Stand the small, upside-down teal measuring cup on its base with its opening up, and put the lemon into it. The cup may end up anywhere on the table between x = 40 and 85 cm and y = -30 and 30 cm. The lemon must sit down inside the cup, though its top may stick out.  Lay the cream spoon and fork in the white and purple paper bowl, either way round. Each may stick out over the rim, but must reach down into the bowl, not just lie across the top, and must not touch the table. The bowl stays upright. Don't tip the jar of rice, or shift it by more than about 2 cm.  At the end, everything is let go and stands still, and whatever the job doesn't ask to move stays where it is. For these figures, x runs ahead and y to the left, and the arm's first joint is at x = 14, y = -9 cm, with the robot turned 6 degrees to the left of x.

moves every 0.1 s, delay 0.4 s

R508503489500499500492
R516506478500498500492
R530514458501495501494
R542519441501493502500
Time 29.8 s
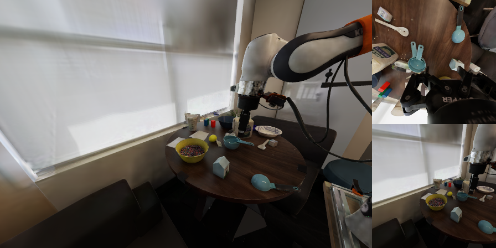C522 R558559357494600503452499412088e670479299

R551523430502491504500
R556525427503490506500
R557525430503491506500
R556525434503491506500
R545520449503493506500
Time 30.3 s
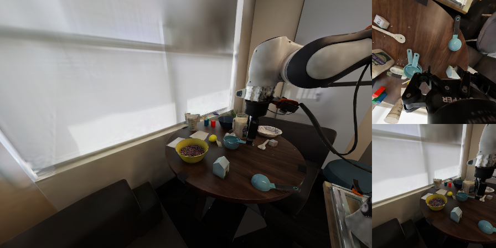C522 R566565343497600501457500410080e679481294

R535515462503495506500
R521509479502498506500
R510504490501500505500
R503501496500500504500
R499500497500500503500
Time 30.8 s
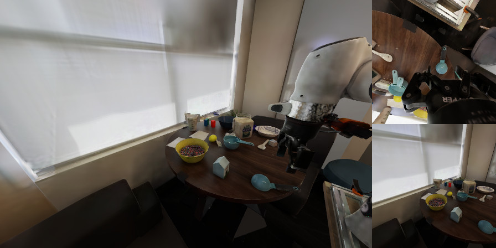C522 R584574320495600503467501406080e700488283

R498500497
R498500497
R499500497
R500500498
hold
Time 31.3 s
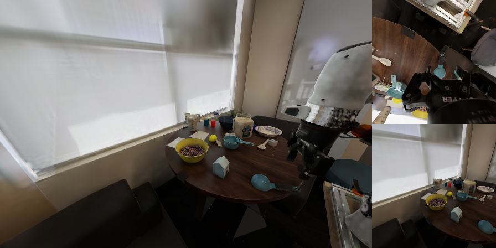C522 R587575318492600504467501406080e707492281

hold
hold
hold
hold
hold
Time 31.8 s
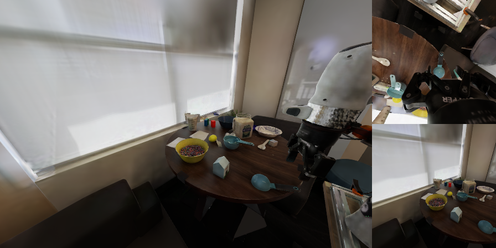C522 R587575318490599504467500406080e708493280

hold
R503516497500502500462
R507531495500503500462
R510546494500504500465
R511554494500505500475
R508549496500504500485
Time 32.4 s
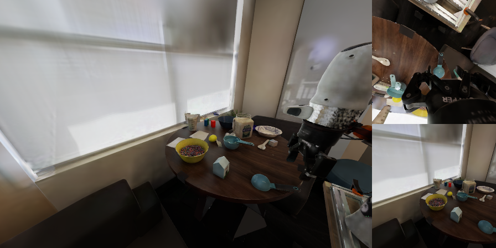C522 R587575317490599504467500406077e708493280

R505542497500503499494
R501526497
R498514497
R496505497500503499460
R496502497500503499460
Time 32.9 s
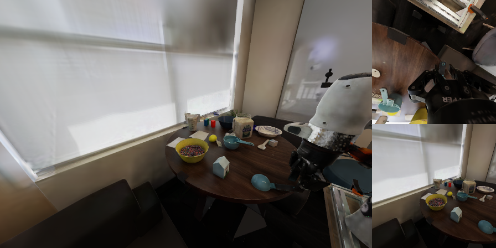C522 R590593316489599504465500406042e708493280

R497502496499502499462
R498503496499502499472
R499503496499502499479
R499503497499501499479
R499503497499501499479
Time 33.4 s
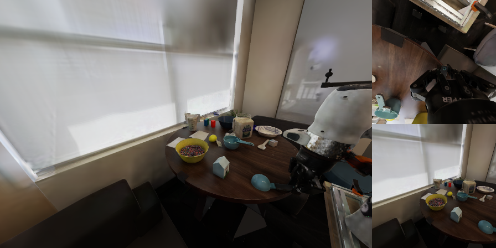C522 R590595316489599505465501406021e707492281

R500503498
R500503499
R501503499
R501503499
R502503499
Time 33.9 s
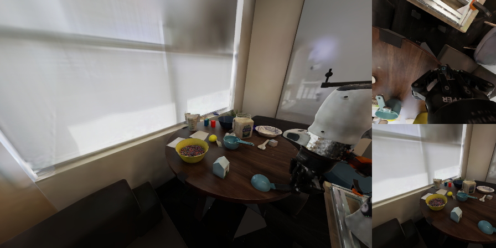C522 R590595316489599504463500407021e706492281

R502503499
R502487500499497496490
R502471500498495493490
R504456504495488483490
R504443510493482475490
R505441520492479469490
R504445528492478466490
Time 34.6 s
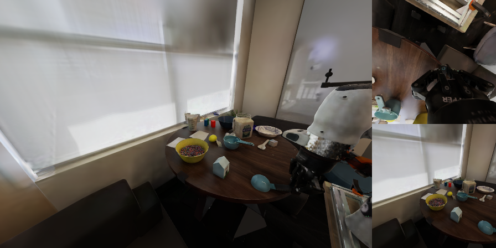C522 R590594315492600503463500407021e704490282

R504453536493477463490
R505458539494477461490
R506462541497477461490
R507463543499477461490
R508464544502477462490
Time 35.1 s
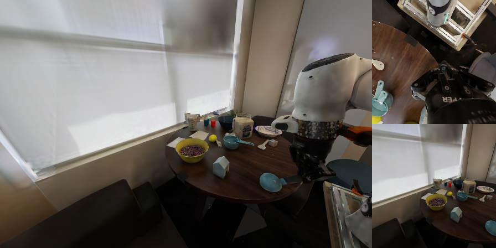C522 R594578316527596499487502401021e690484289

R509464544504477462490
R510465544507477463490
R511466545509477464490
R513468547512478465490
R514469548514478466490
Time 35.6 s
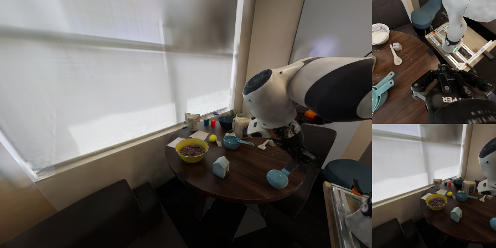C522 R598570328568572514519501402021e662480300

R516473550516479467490
R519476552518480469490
R520481547516484474490
R519485542514487479490
R515486530509492488490
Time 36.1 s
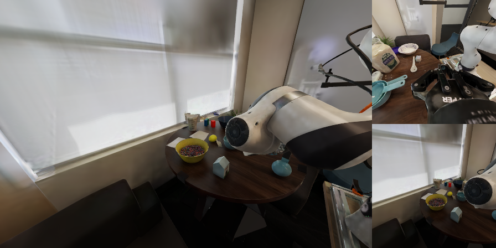C522 R602565343582533546549500413021e646482306

R511487520506496494490
R506493513503499498490
R503499510
R496504504501500501490
R489509498501500502490
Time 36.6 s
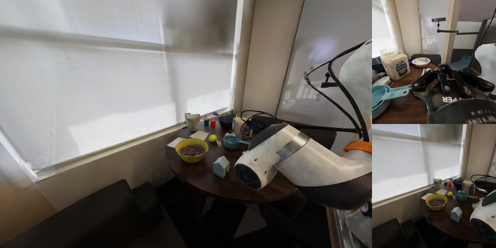C522 R606563354578505563563499422021e639484307

R481512492499501504490
R474515487498501506490
R470520483496502508490
R470524482495503510490
R470528482494504511490
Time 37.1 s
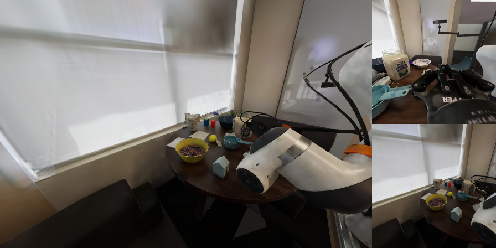C522 R605563354577503564564499423021e638485307

R472531483493504511490
R473536485493504512490
R474539488493504513490
R475542491492505514490
R476547492491505515490
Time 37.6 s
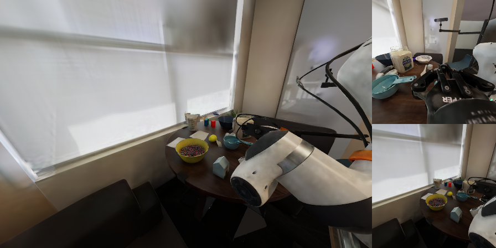C522 R595565345575510565566498425022e633487307

R477551493489505516490
R481547494490505515490
R484532497492505513490
R486521499493505512490
R490506504496505509490
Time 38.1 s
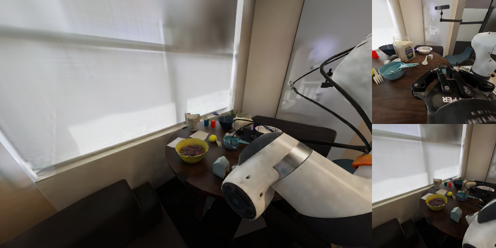C522 R586576337573525564566499425022e628489307

R494497507498505507490
R497491509500504505529
R498490509500504504529
R498489509500504504529
R500487510501504503520
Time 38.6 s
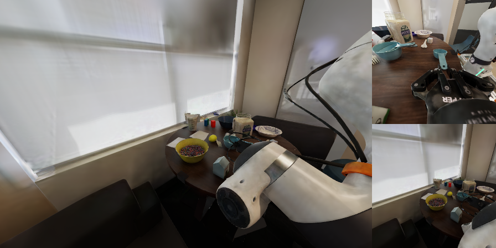C522 R581589334570538560565498424021e625491308

R500488510501503503511
R502489507
R503491503
R503493500
R503496499
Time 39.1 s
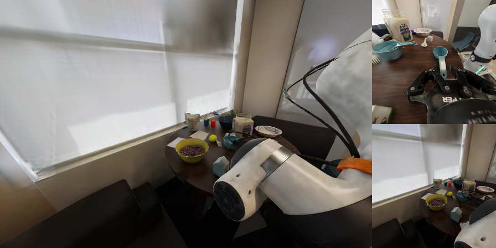C522 R580589335571541558563499423050e626491309

R504498499
R504500499
R503500499
R502500499
hold
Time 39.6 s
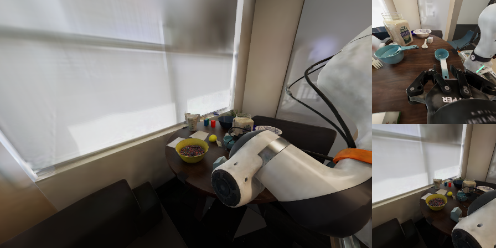C522 R580586336571542557562501422050e627490309

hold
R499498501
R499499502
R499499502
hold
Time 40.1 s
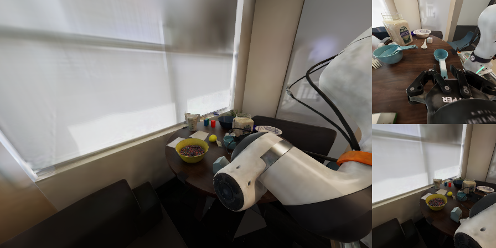C522 R581586335571541558563501422050e627490309

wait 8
R492488498499500501500
R486476496
R475473518492502510500
R466475539485503517500
R463483557478505525500
R464490567473506529500
R467497565470507531506
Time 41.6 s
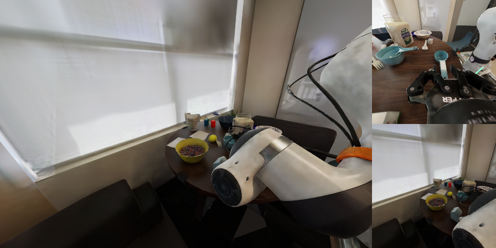C522 R578582336570543557563500422050e630489309

R468500559470506532506
R467502553470504532508
R465503550471503531500
R464503550471503531507
R462504551471503531500
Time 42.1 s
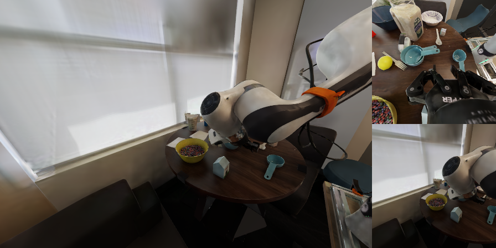C522 R565576361552579533559495419057e639485314

R459504556471503531506
R455505561471502531500
R452507565472501529500
R449507568473501528500
R454508558478500521500
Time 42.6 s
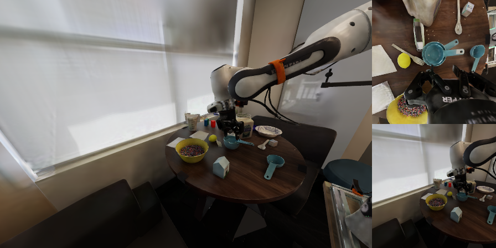C522 R556574380517598497560487421065e644486323

R460507547483500516500
R469506528489500509500
R476504513493500505500
R483502503495500503500
R487501499496500502500
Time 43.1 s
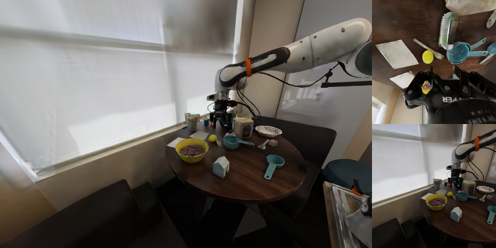C522 R544573403486594469564484424067e639493339

R490502499496501502500
R493504501497501501500
R497505502497501501500
R499504502
R500502501
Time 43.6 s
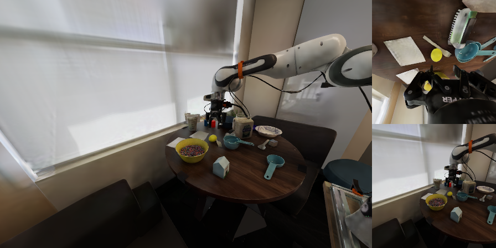C522 R539573406483592465565483426067e635500346

hold
R501498499
R501498498
R501499498
R502499499
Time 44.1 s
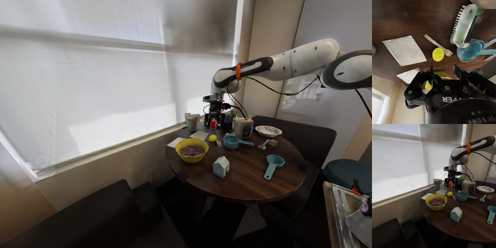C522 R538575407482591462565482426067e634501348

R502499499
R502499499
R502499499
R502499499
R502499499
R502499499
R502500499
R502500499
R502501499
R502502499
R502502499
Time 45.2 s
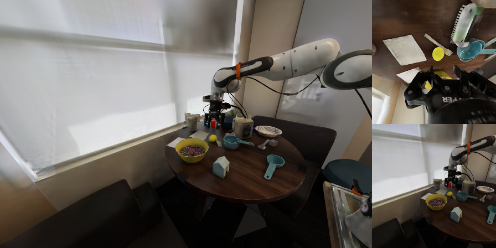C522 R538574406482591462565482426067e634501348

hold
hold
hold
hold
R499500502
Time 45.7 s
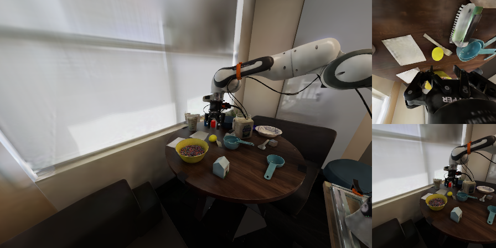C522 R538574406482591462565482426067e634501347

R499500502
R498500502
R498511502501509500500
R498522503501517500500
R500536501500521500500
R502545499499522500500
R503543497499515500500
R502538495500509500500
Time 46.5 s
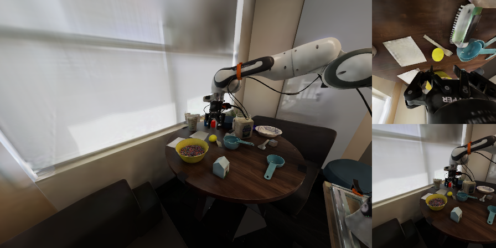C522 R538576407480591464559482422067e635500347

R500522495500504500500
R498509496
R496500498500501501460
R496497498500501501460
R496497499500501501460
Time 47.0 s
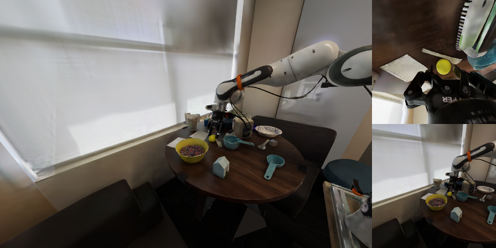C522 R539592407475591468545481412067e636499346

R496499498500501501460
R497500499500501500460
R498501499500500500460
R499501500500500500460
hold
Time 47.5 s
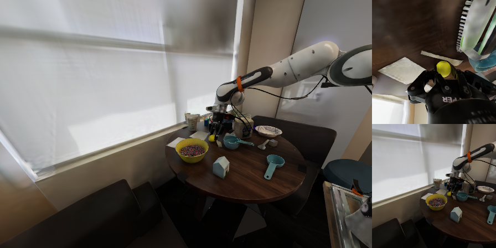C522 R539592407473591468544482412046e636499345

hold
hold
hold
hold
hold
R499484500
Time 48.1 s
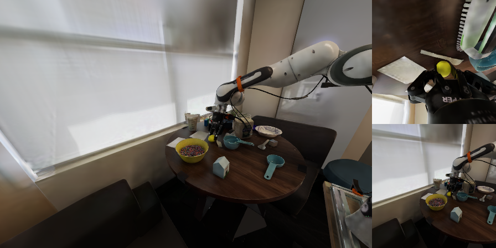C522 R539592407473591468543482412046e637498344

R500467500
R510454485503500495490
R522446470506500489490
R538453451511500480490
R550463436515500474490
R558475427518500469490
R563483425520501467490
R566488427521500466490
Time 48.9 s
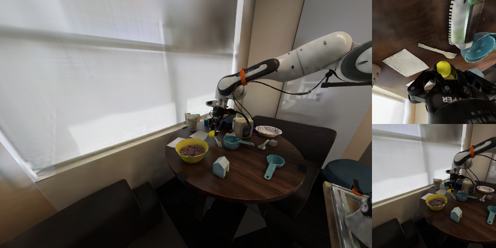C522 R541579402479594473542484411046e640493337

R566491430522500465490
R565494433522499465490
R563495435522499466490
R560499439521498469490
R557502443520498472490
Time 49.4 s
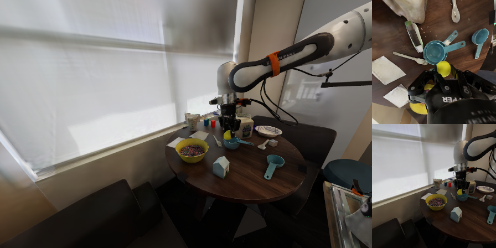C522 R560572374518598496537489408046e648483318

R548504456516498479490
R539505468513498484490
R526500487510499490490
R516496500507500494490
R509492507505500497490
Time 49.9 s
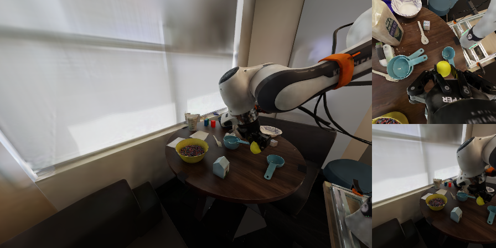C522 R580574347553583518538496407046e653480307

R505490508504500498490
R504490508504500498490
R504490508504500498490
R503492506503500498490
R501495504
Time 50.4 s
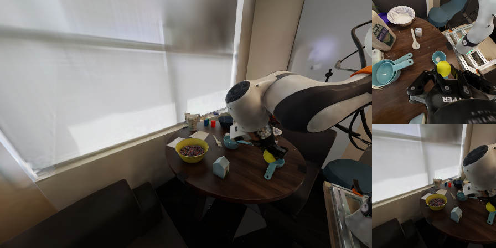C522 R585576341558578522538498408046e655480304

R499497502
R498498500
R497499499
R497500500
R498501500
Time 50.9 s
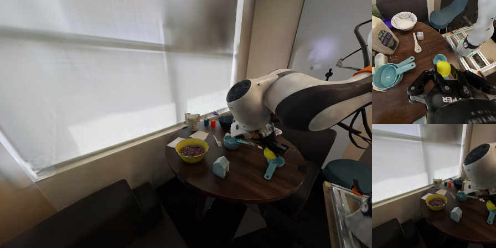C522 R587574344559577525538500408046e656480303

R498501500
R499502500
R499502500
R499502500
R499502500
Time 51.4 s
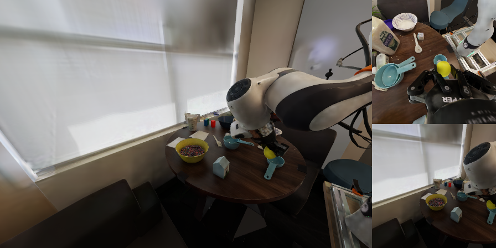C522 R586574343559576525538501408046e656480303

hold
hold
hold
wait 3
R508502503
R515505505
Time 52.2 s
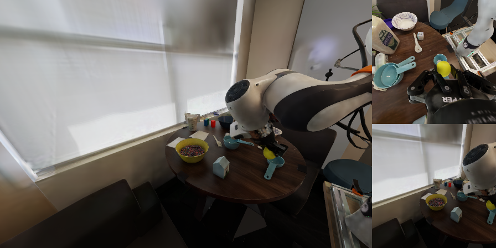C522 R586574343560576525538500408046e655480304

R523509508
R531512511
R535513512
R535513513500498503490
R527517509500497503490
R518522505500497504490
R511523502500496504490
R507522502500496503490
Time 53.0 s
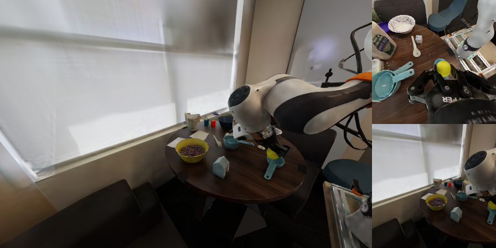C522 R594577347563574523535499406046e657480303

R505515502500497503490
R504510502500498503490
R502506502500498503514
R502505502500498503514
R502505502500499503514
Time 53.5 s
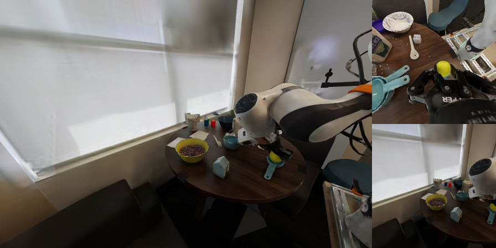C522 R598584348562575524537499407046e659479302

R502505502500499503507
R503503502
R503501501
R503500500
hold
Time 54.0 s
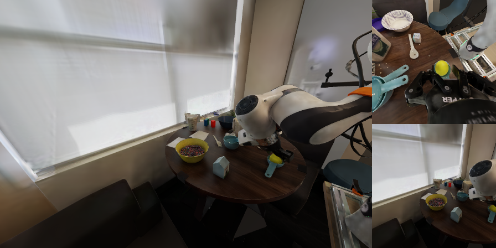C522 R598585348561576524537500407060e660479302

hold
hold
hold
hold
hold
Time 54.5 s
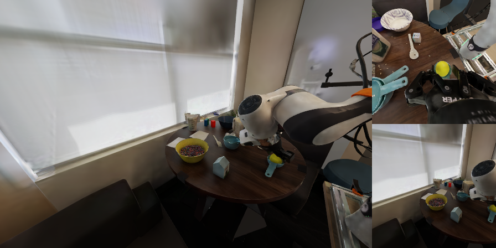C522 R599585348559577525537501407060e661479301

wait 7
R494487498
R490474497500502500500
R479462509499514502500
R471454521498525505500
R464461532497535507500
R460472541496540507500
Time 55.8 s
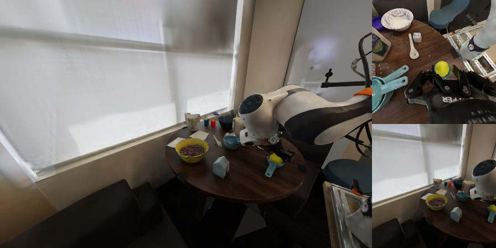C522 R598584348559577525538501408060e661479302

R459486542496542506500
R459494541497543506500
R459498538498543505500
R460497536499543505500
R461496535500542506500
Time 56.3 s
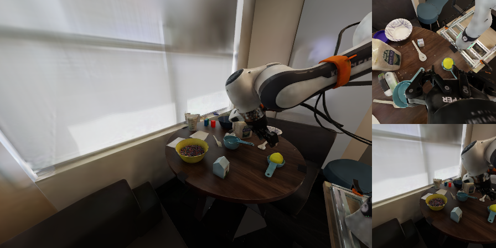C522 R587570360554584504504503400060e655481309

R462495535501542506500
R463496535502542506500
R462498536503542505500
R460501538504542505500
R459504540505542505500
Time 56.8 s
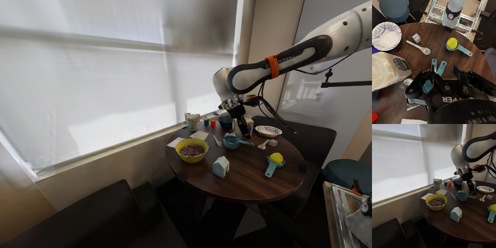C522 R574570375540589480453501412060e644485323

R458507543505542505500
R458509544506542504500
R458512546505540503500
R458514546505538503500
R462515540504531502500
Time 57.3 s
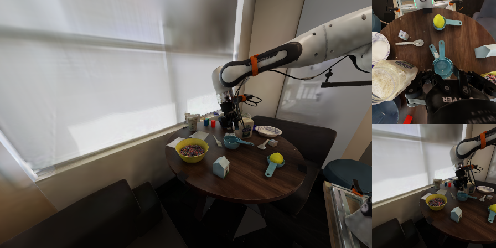C522 R562571390520594471416501446060e639490332

R468514533502525501500
R477509520500516501500
R484504511499510501500
R490500505499506501500
R493498501499505501500
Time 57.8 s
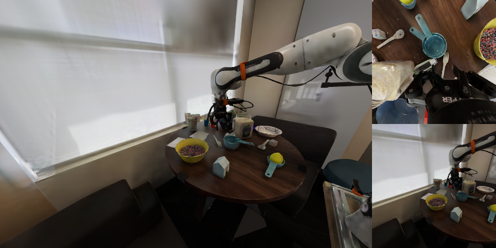C522 R550576406505597475401501485060e634496339

R494498500498504501500
R495498499498504501500
R496499500498503500500
hold
hold
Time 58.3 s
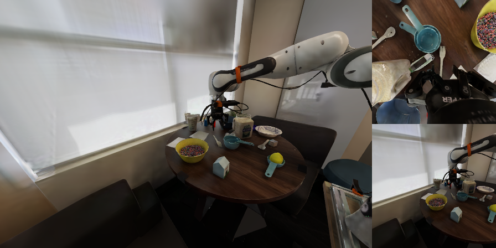C522 R547577409503597476400501492060e631499342

R502501499
R503500498
R503499499
R502498499
R501498499
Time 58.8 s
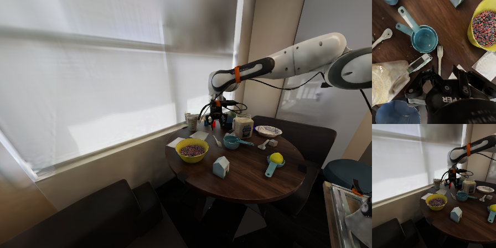C522 R545578409502597475400500495060e631500342

hold
hold
hold
R499512503509499501472
R498524506518500501472
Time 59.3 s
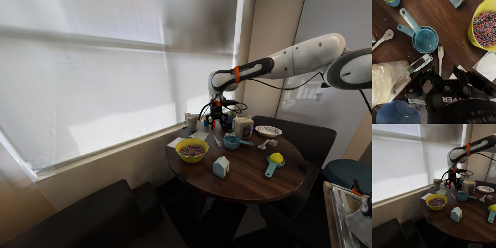C522 R546577409502596474400501495060e631500342

R500539507523500501475
R504547502524499500485
R508545497518499499495
R512540495511499499500
R512524496507499500500
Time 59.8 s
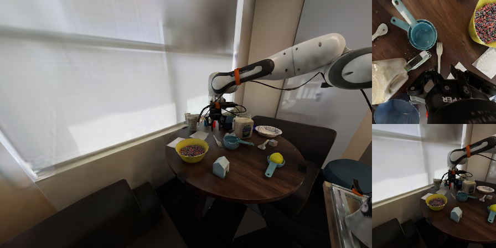C522 R543583412500599484400499496037e631499341

R511509499505499500500
R500500500500500500500
hold
hold
hold
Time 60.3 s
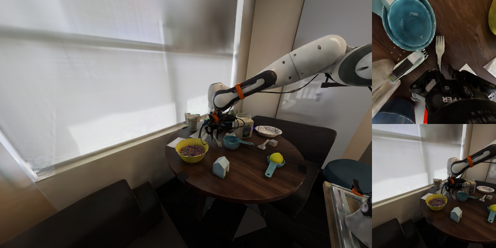C522 R542594412500600495400500496032e631497338

hold
R503498500501499500500
R506496500503499500500
R508496500504499500500
R511497499505498500500
R511500499505498500500
R511503499505498500500
R509506499505498500500
R508507499504498500500
R508505499504499500500
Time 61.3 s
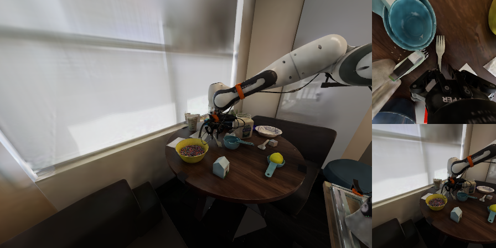C522 R543594412500600496400500496032e631497338

R507503500504499500500
R507503500504499500500
R507503500504499500500
R507503500504499500468
R507503500504499500468
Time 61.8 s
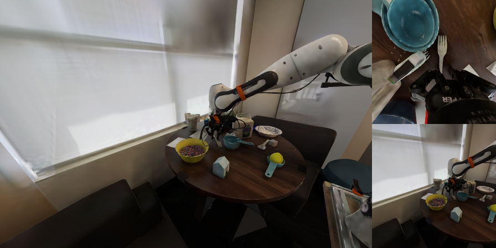C522 R544596412500600496400500496032e632496337

R506503499503499500472
R504504497502499499482
R503504496501499499488
R502504497500499499488
R502504497499500499488
R502504498
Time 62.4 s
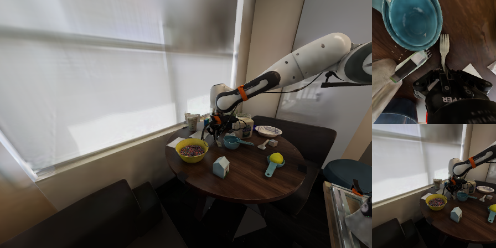C522 R545596413499600500400499495012e633495336

R502504498
R501504498
R498484499
R494464501
R493438501
R491415501
R495403497
R499401492
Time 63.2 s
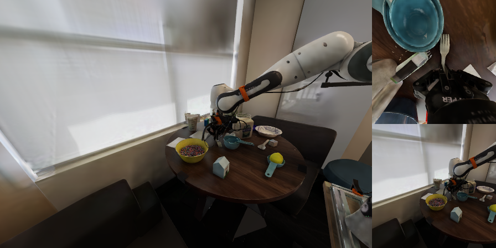C522 R545595412500600501400500494012e634494335

R515417473501500500490
R530432455503499500490
R553451448505498499490
R572463446507498499490
R590477455508498499490
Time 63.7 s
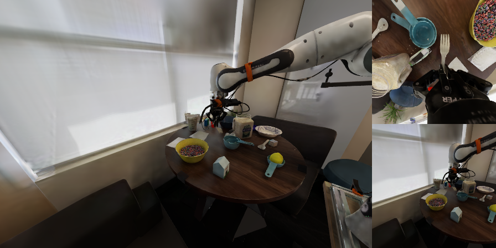C522 R545564410499600502400499494012e640489329

R598487465509498501490
R602498478510497502490
R603504489511496503490
R599509500511495503490
R595511507512495503490
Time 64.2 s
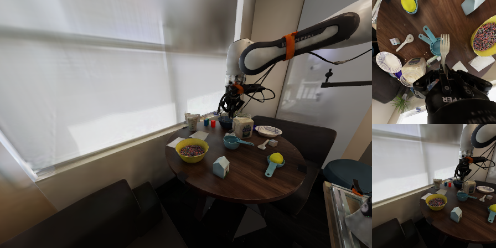C522 R568551395501599510400502493012e660481311

R587514517512495503490
R580515525512495503490
R573518536512495502490
R568519545512495502490
R560521557511495501490
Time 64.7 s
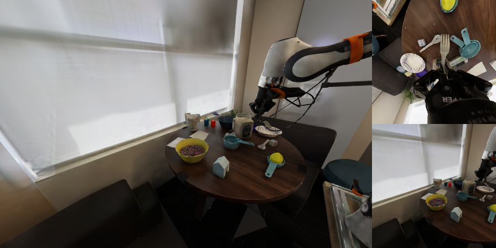C522 R605557396499597523400501492012e684481292

R555522566510496500490
R540518571508497499490
R528516576507497498490
R517509568505498497490
R512502560504499496490
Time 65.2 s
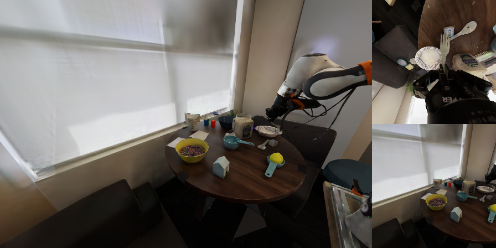C522 R630569411493593535401498487012e691484287

R508501546503499496490
R505502534502499497490
R504507526502499498490
R504511522
R502513519
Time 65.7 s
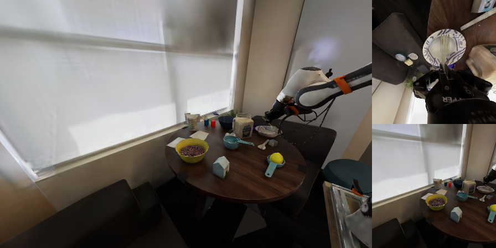C522 R637577427492591541401498486012e686481297

R501513517
R502506517
R504499517
R505496516500500498514
R506496515500500497511
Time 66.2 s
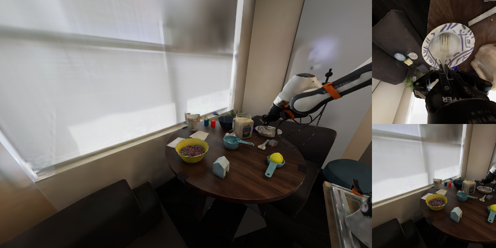C522 R636584429492591541401498485012e682480302

R506496515500500497511
R506494515
R506493516
R505493513
R503496508
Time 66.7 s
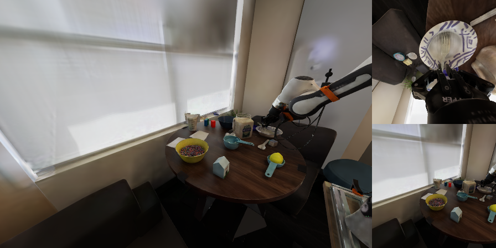C522 R636586429492591541401498485024e680480304

R501498503
hold
R499500497
R499500497
R500500498
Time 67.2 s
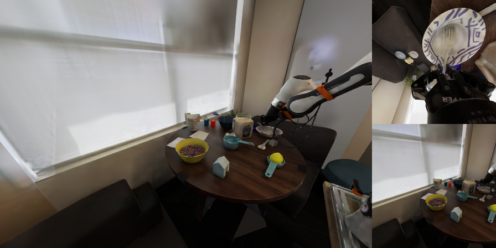C522 R638584434494590542401500485023e679480306

R500500498
hold
hold
R500500498
R500500498
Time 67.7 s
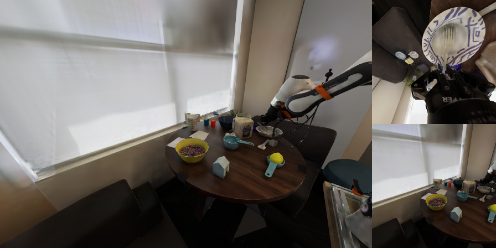C522 R637584433494591541401501485023e678480306

R500500498
R500500498
R500500498
R500500498
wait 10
R499486497500501500500
R499473493499503500500
R490466474495513500500
R482463457491524500500
R475469445488532501512
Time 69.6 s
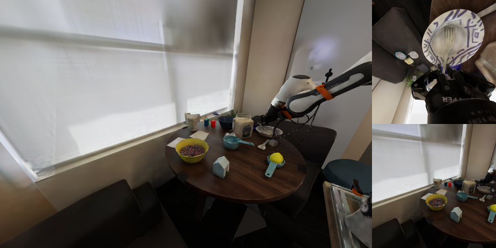C522 R637584433494591542401500484023e679480304

R474477441487536501512
R475486444486538503521
R477493449486539504512
R474498455486540505522
R471501458486540506513
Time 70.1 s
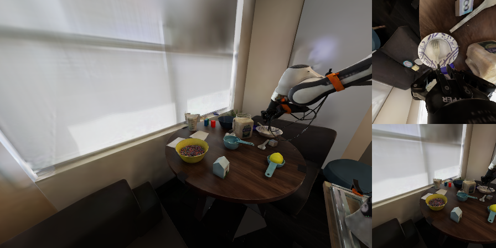C522 R631573417503595530401500510035e681480295

R466506462487539507513
R463511464488537508505
R467515473491530506500
R473517481493523504500
R483515491495515502500
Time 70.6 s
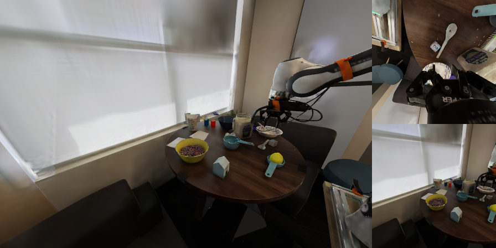C522 R620573396505599509416499555058e681481290

R490510498497509501500
R494506502499506500500
R495504504500504500500
R495503504500504500500
R495503504500503500500
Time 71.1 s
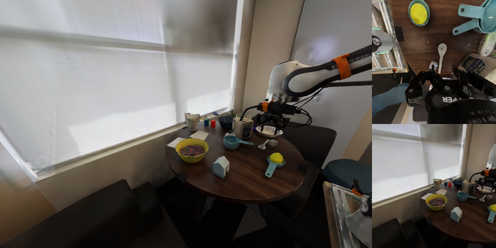C522 R612577387500600500433500574060e679481290

R495503504
R494502504
R495501503
R496499502
R498498502
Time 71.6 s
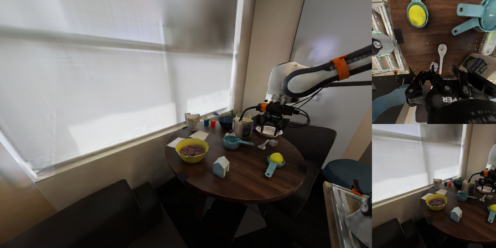C522 R612578387500600500435500576060e678480291

R499498501
hold
hold
hold
hold
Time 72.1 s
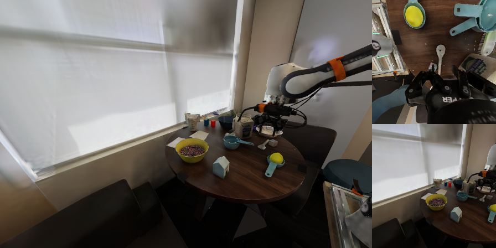C522 R611578388500600500435500576060e678480292

R501514499500500500475
R500528498500500500475
R500542498500500500478
R500550497499500500488
R501547497
R501541497
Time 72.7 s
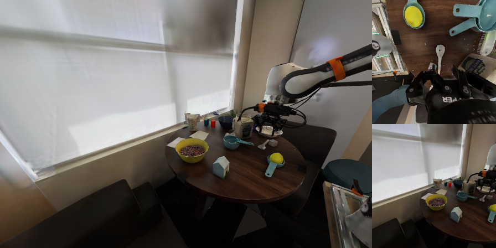C522 R610579388500600500435500576047e677480293

R501526498
R501513498
R501505499501500501465
R502504498501500500465
R502504497501500500469
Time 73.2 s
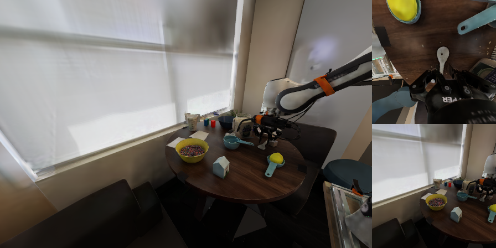C522 R610595388501600499435501576035e673479298

R503505496500500500479
R504505496500500500486
R504505496500500500486
R504505496500500500486
R504505496
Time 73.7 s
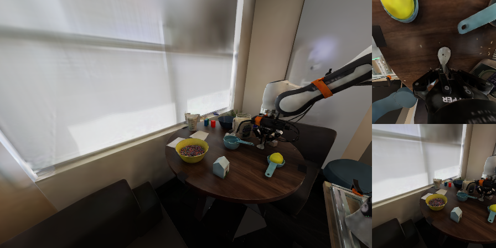C522 R609595388500600500435500576015e672479299

R504505496
R504505496
R496499495
R489493493
R489472497502494497490
R492451501505488494490
R511437519510478490490
R530431535514470488490
R543441546516465487490
R549453552518464487490
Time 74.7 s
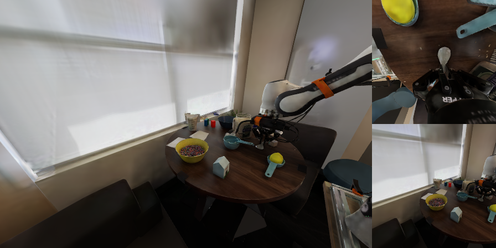C522 R607592387502600501432500574015e673479298

R551467558519463488490
R548476564520462491490
R544490561518465493490
R542501556517469494490
R531505538513477495490
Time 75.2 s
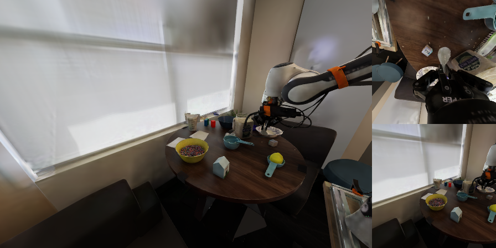C522 R617573404510596526409499541015e678480293

R521507523509484496490
R511513512505490497490
R506518507503493497490
R505523506502495498490
R505525506501497498490
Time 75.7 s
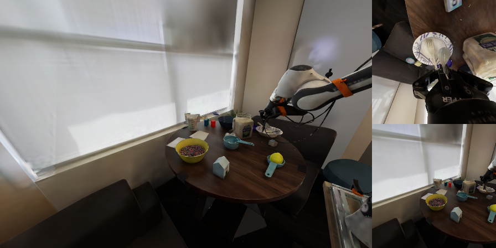C522 R630574423502589546400498508015e680480293

R505522506501498498490
R504518506
R503509506
R503502506
R504497506502500499514
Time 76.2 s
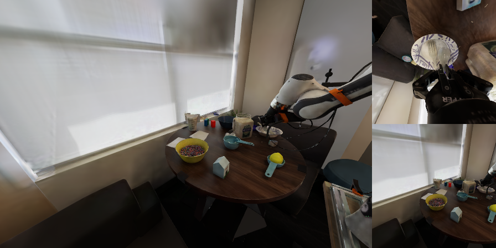C522 R630583423500588547400499502015e678480296

R504495506503500499512
R504495506503500498512
R504496505
R502497503
R501498502
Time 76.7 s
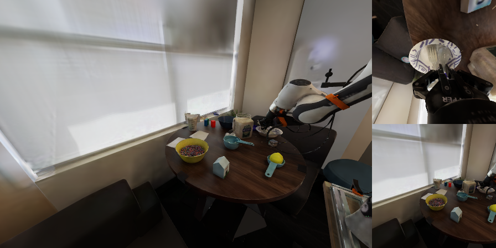C522 R630586423500588547400499502023e676479299

R500498502
R500498502
R500499502
hold
hold
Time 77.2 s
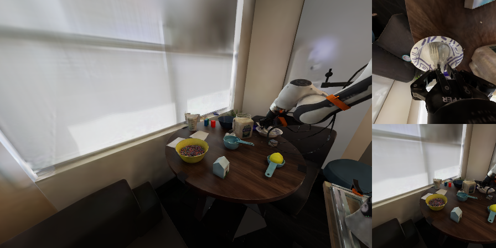C522 R631586424501587549400500502027e675479299

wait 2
R500489497
R500477494499500500500
R500460491489500501525
R499447487479500501525
R497441486473498502540
R494443487472497503540
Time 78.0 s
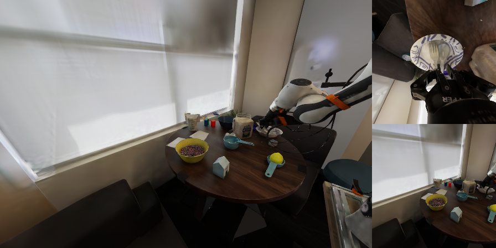C522 R631584425501587549400500502027e676479298

R494458489477496503532
R493471492482496502523
R493488494488496501514
R492498495491496501505
R493503495493496501500
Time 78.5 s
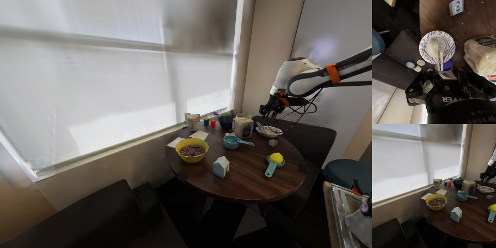C522 R633564422502597526400501506066e680480297

R493504495494496502500
R494502494495497502500
R494501494496497502500
R496500495497497502500
R497500497498498501500
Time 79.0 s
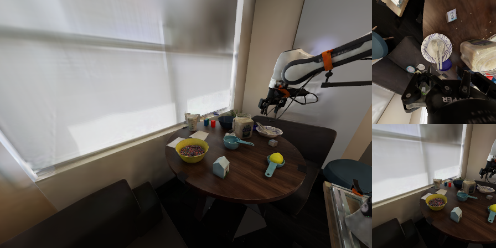C522 R632561422503598519400502505080e679480300

R499500498
hold
hold
hold
hold
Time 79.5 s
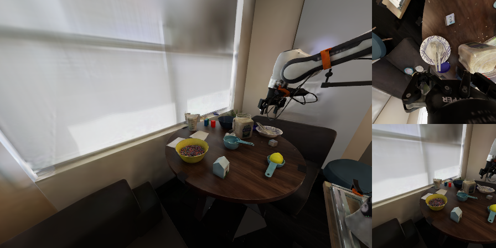C522 R631561421501599515400501502080e679480301

hold
hold
hold
hold
hold
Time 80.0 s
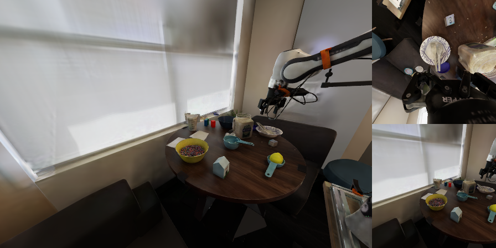C522 R631561421501599515400501502080e679480301

hold
hold
hold
hold
hold
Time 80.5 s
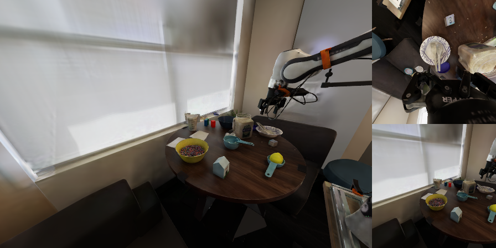C522 R631561421501599515400501502080e679480301

done
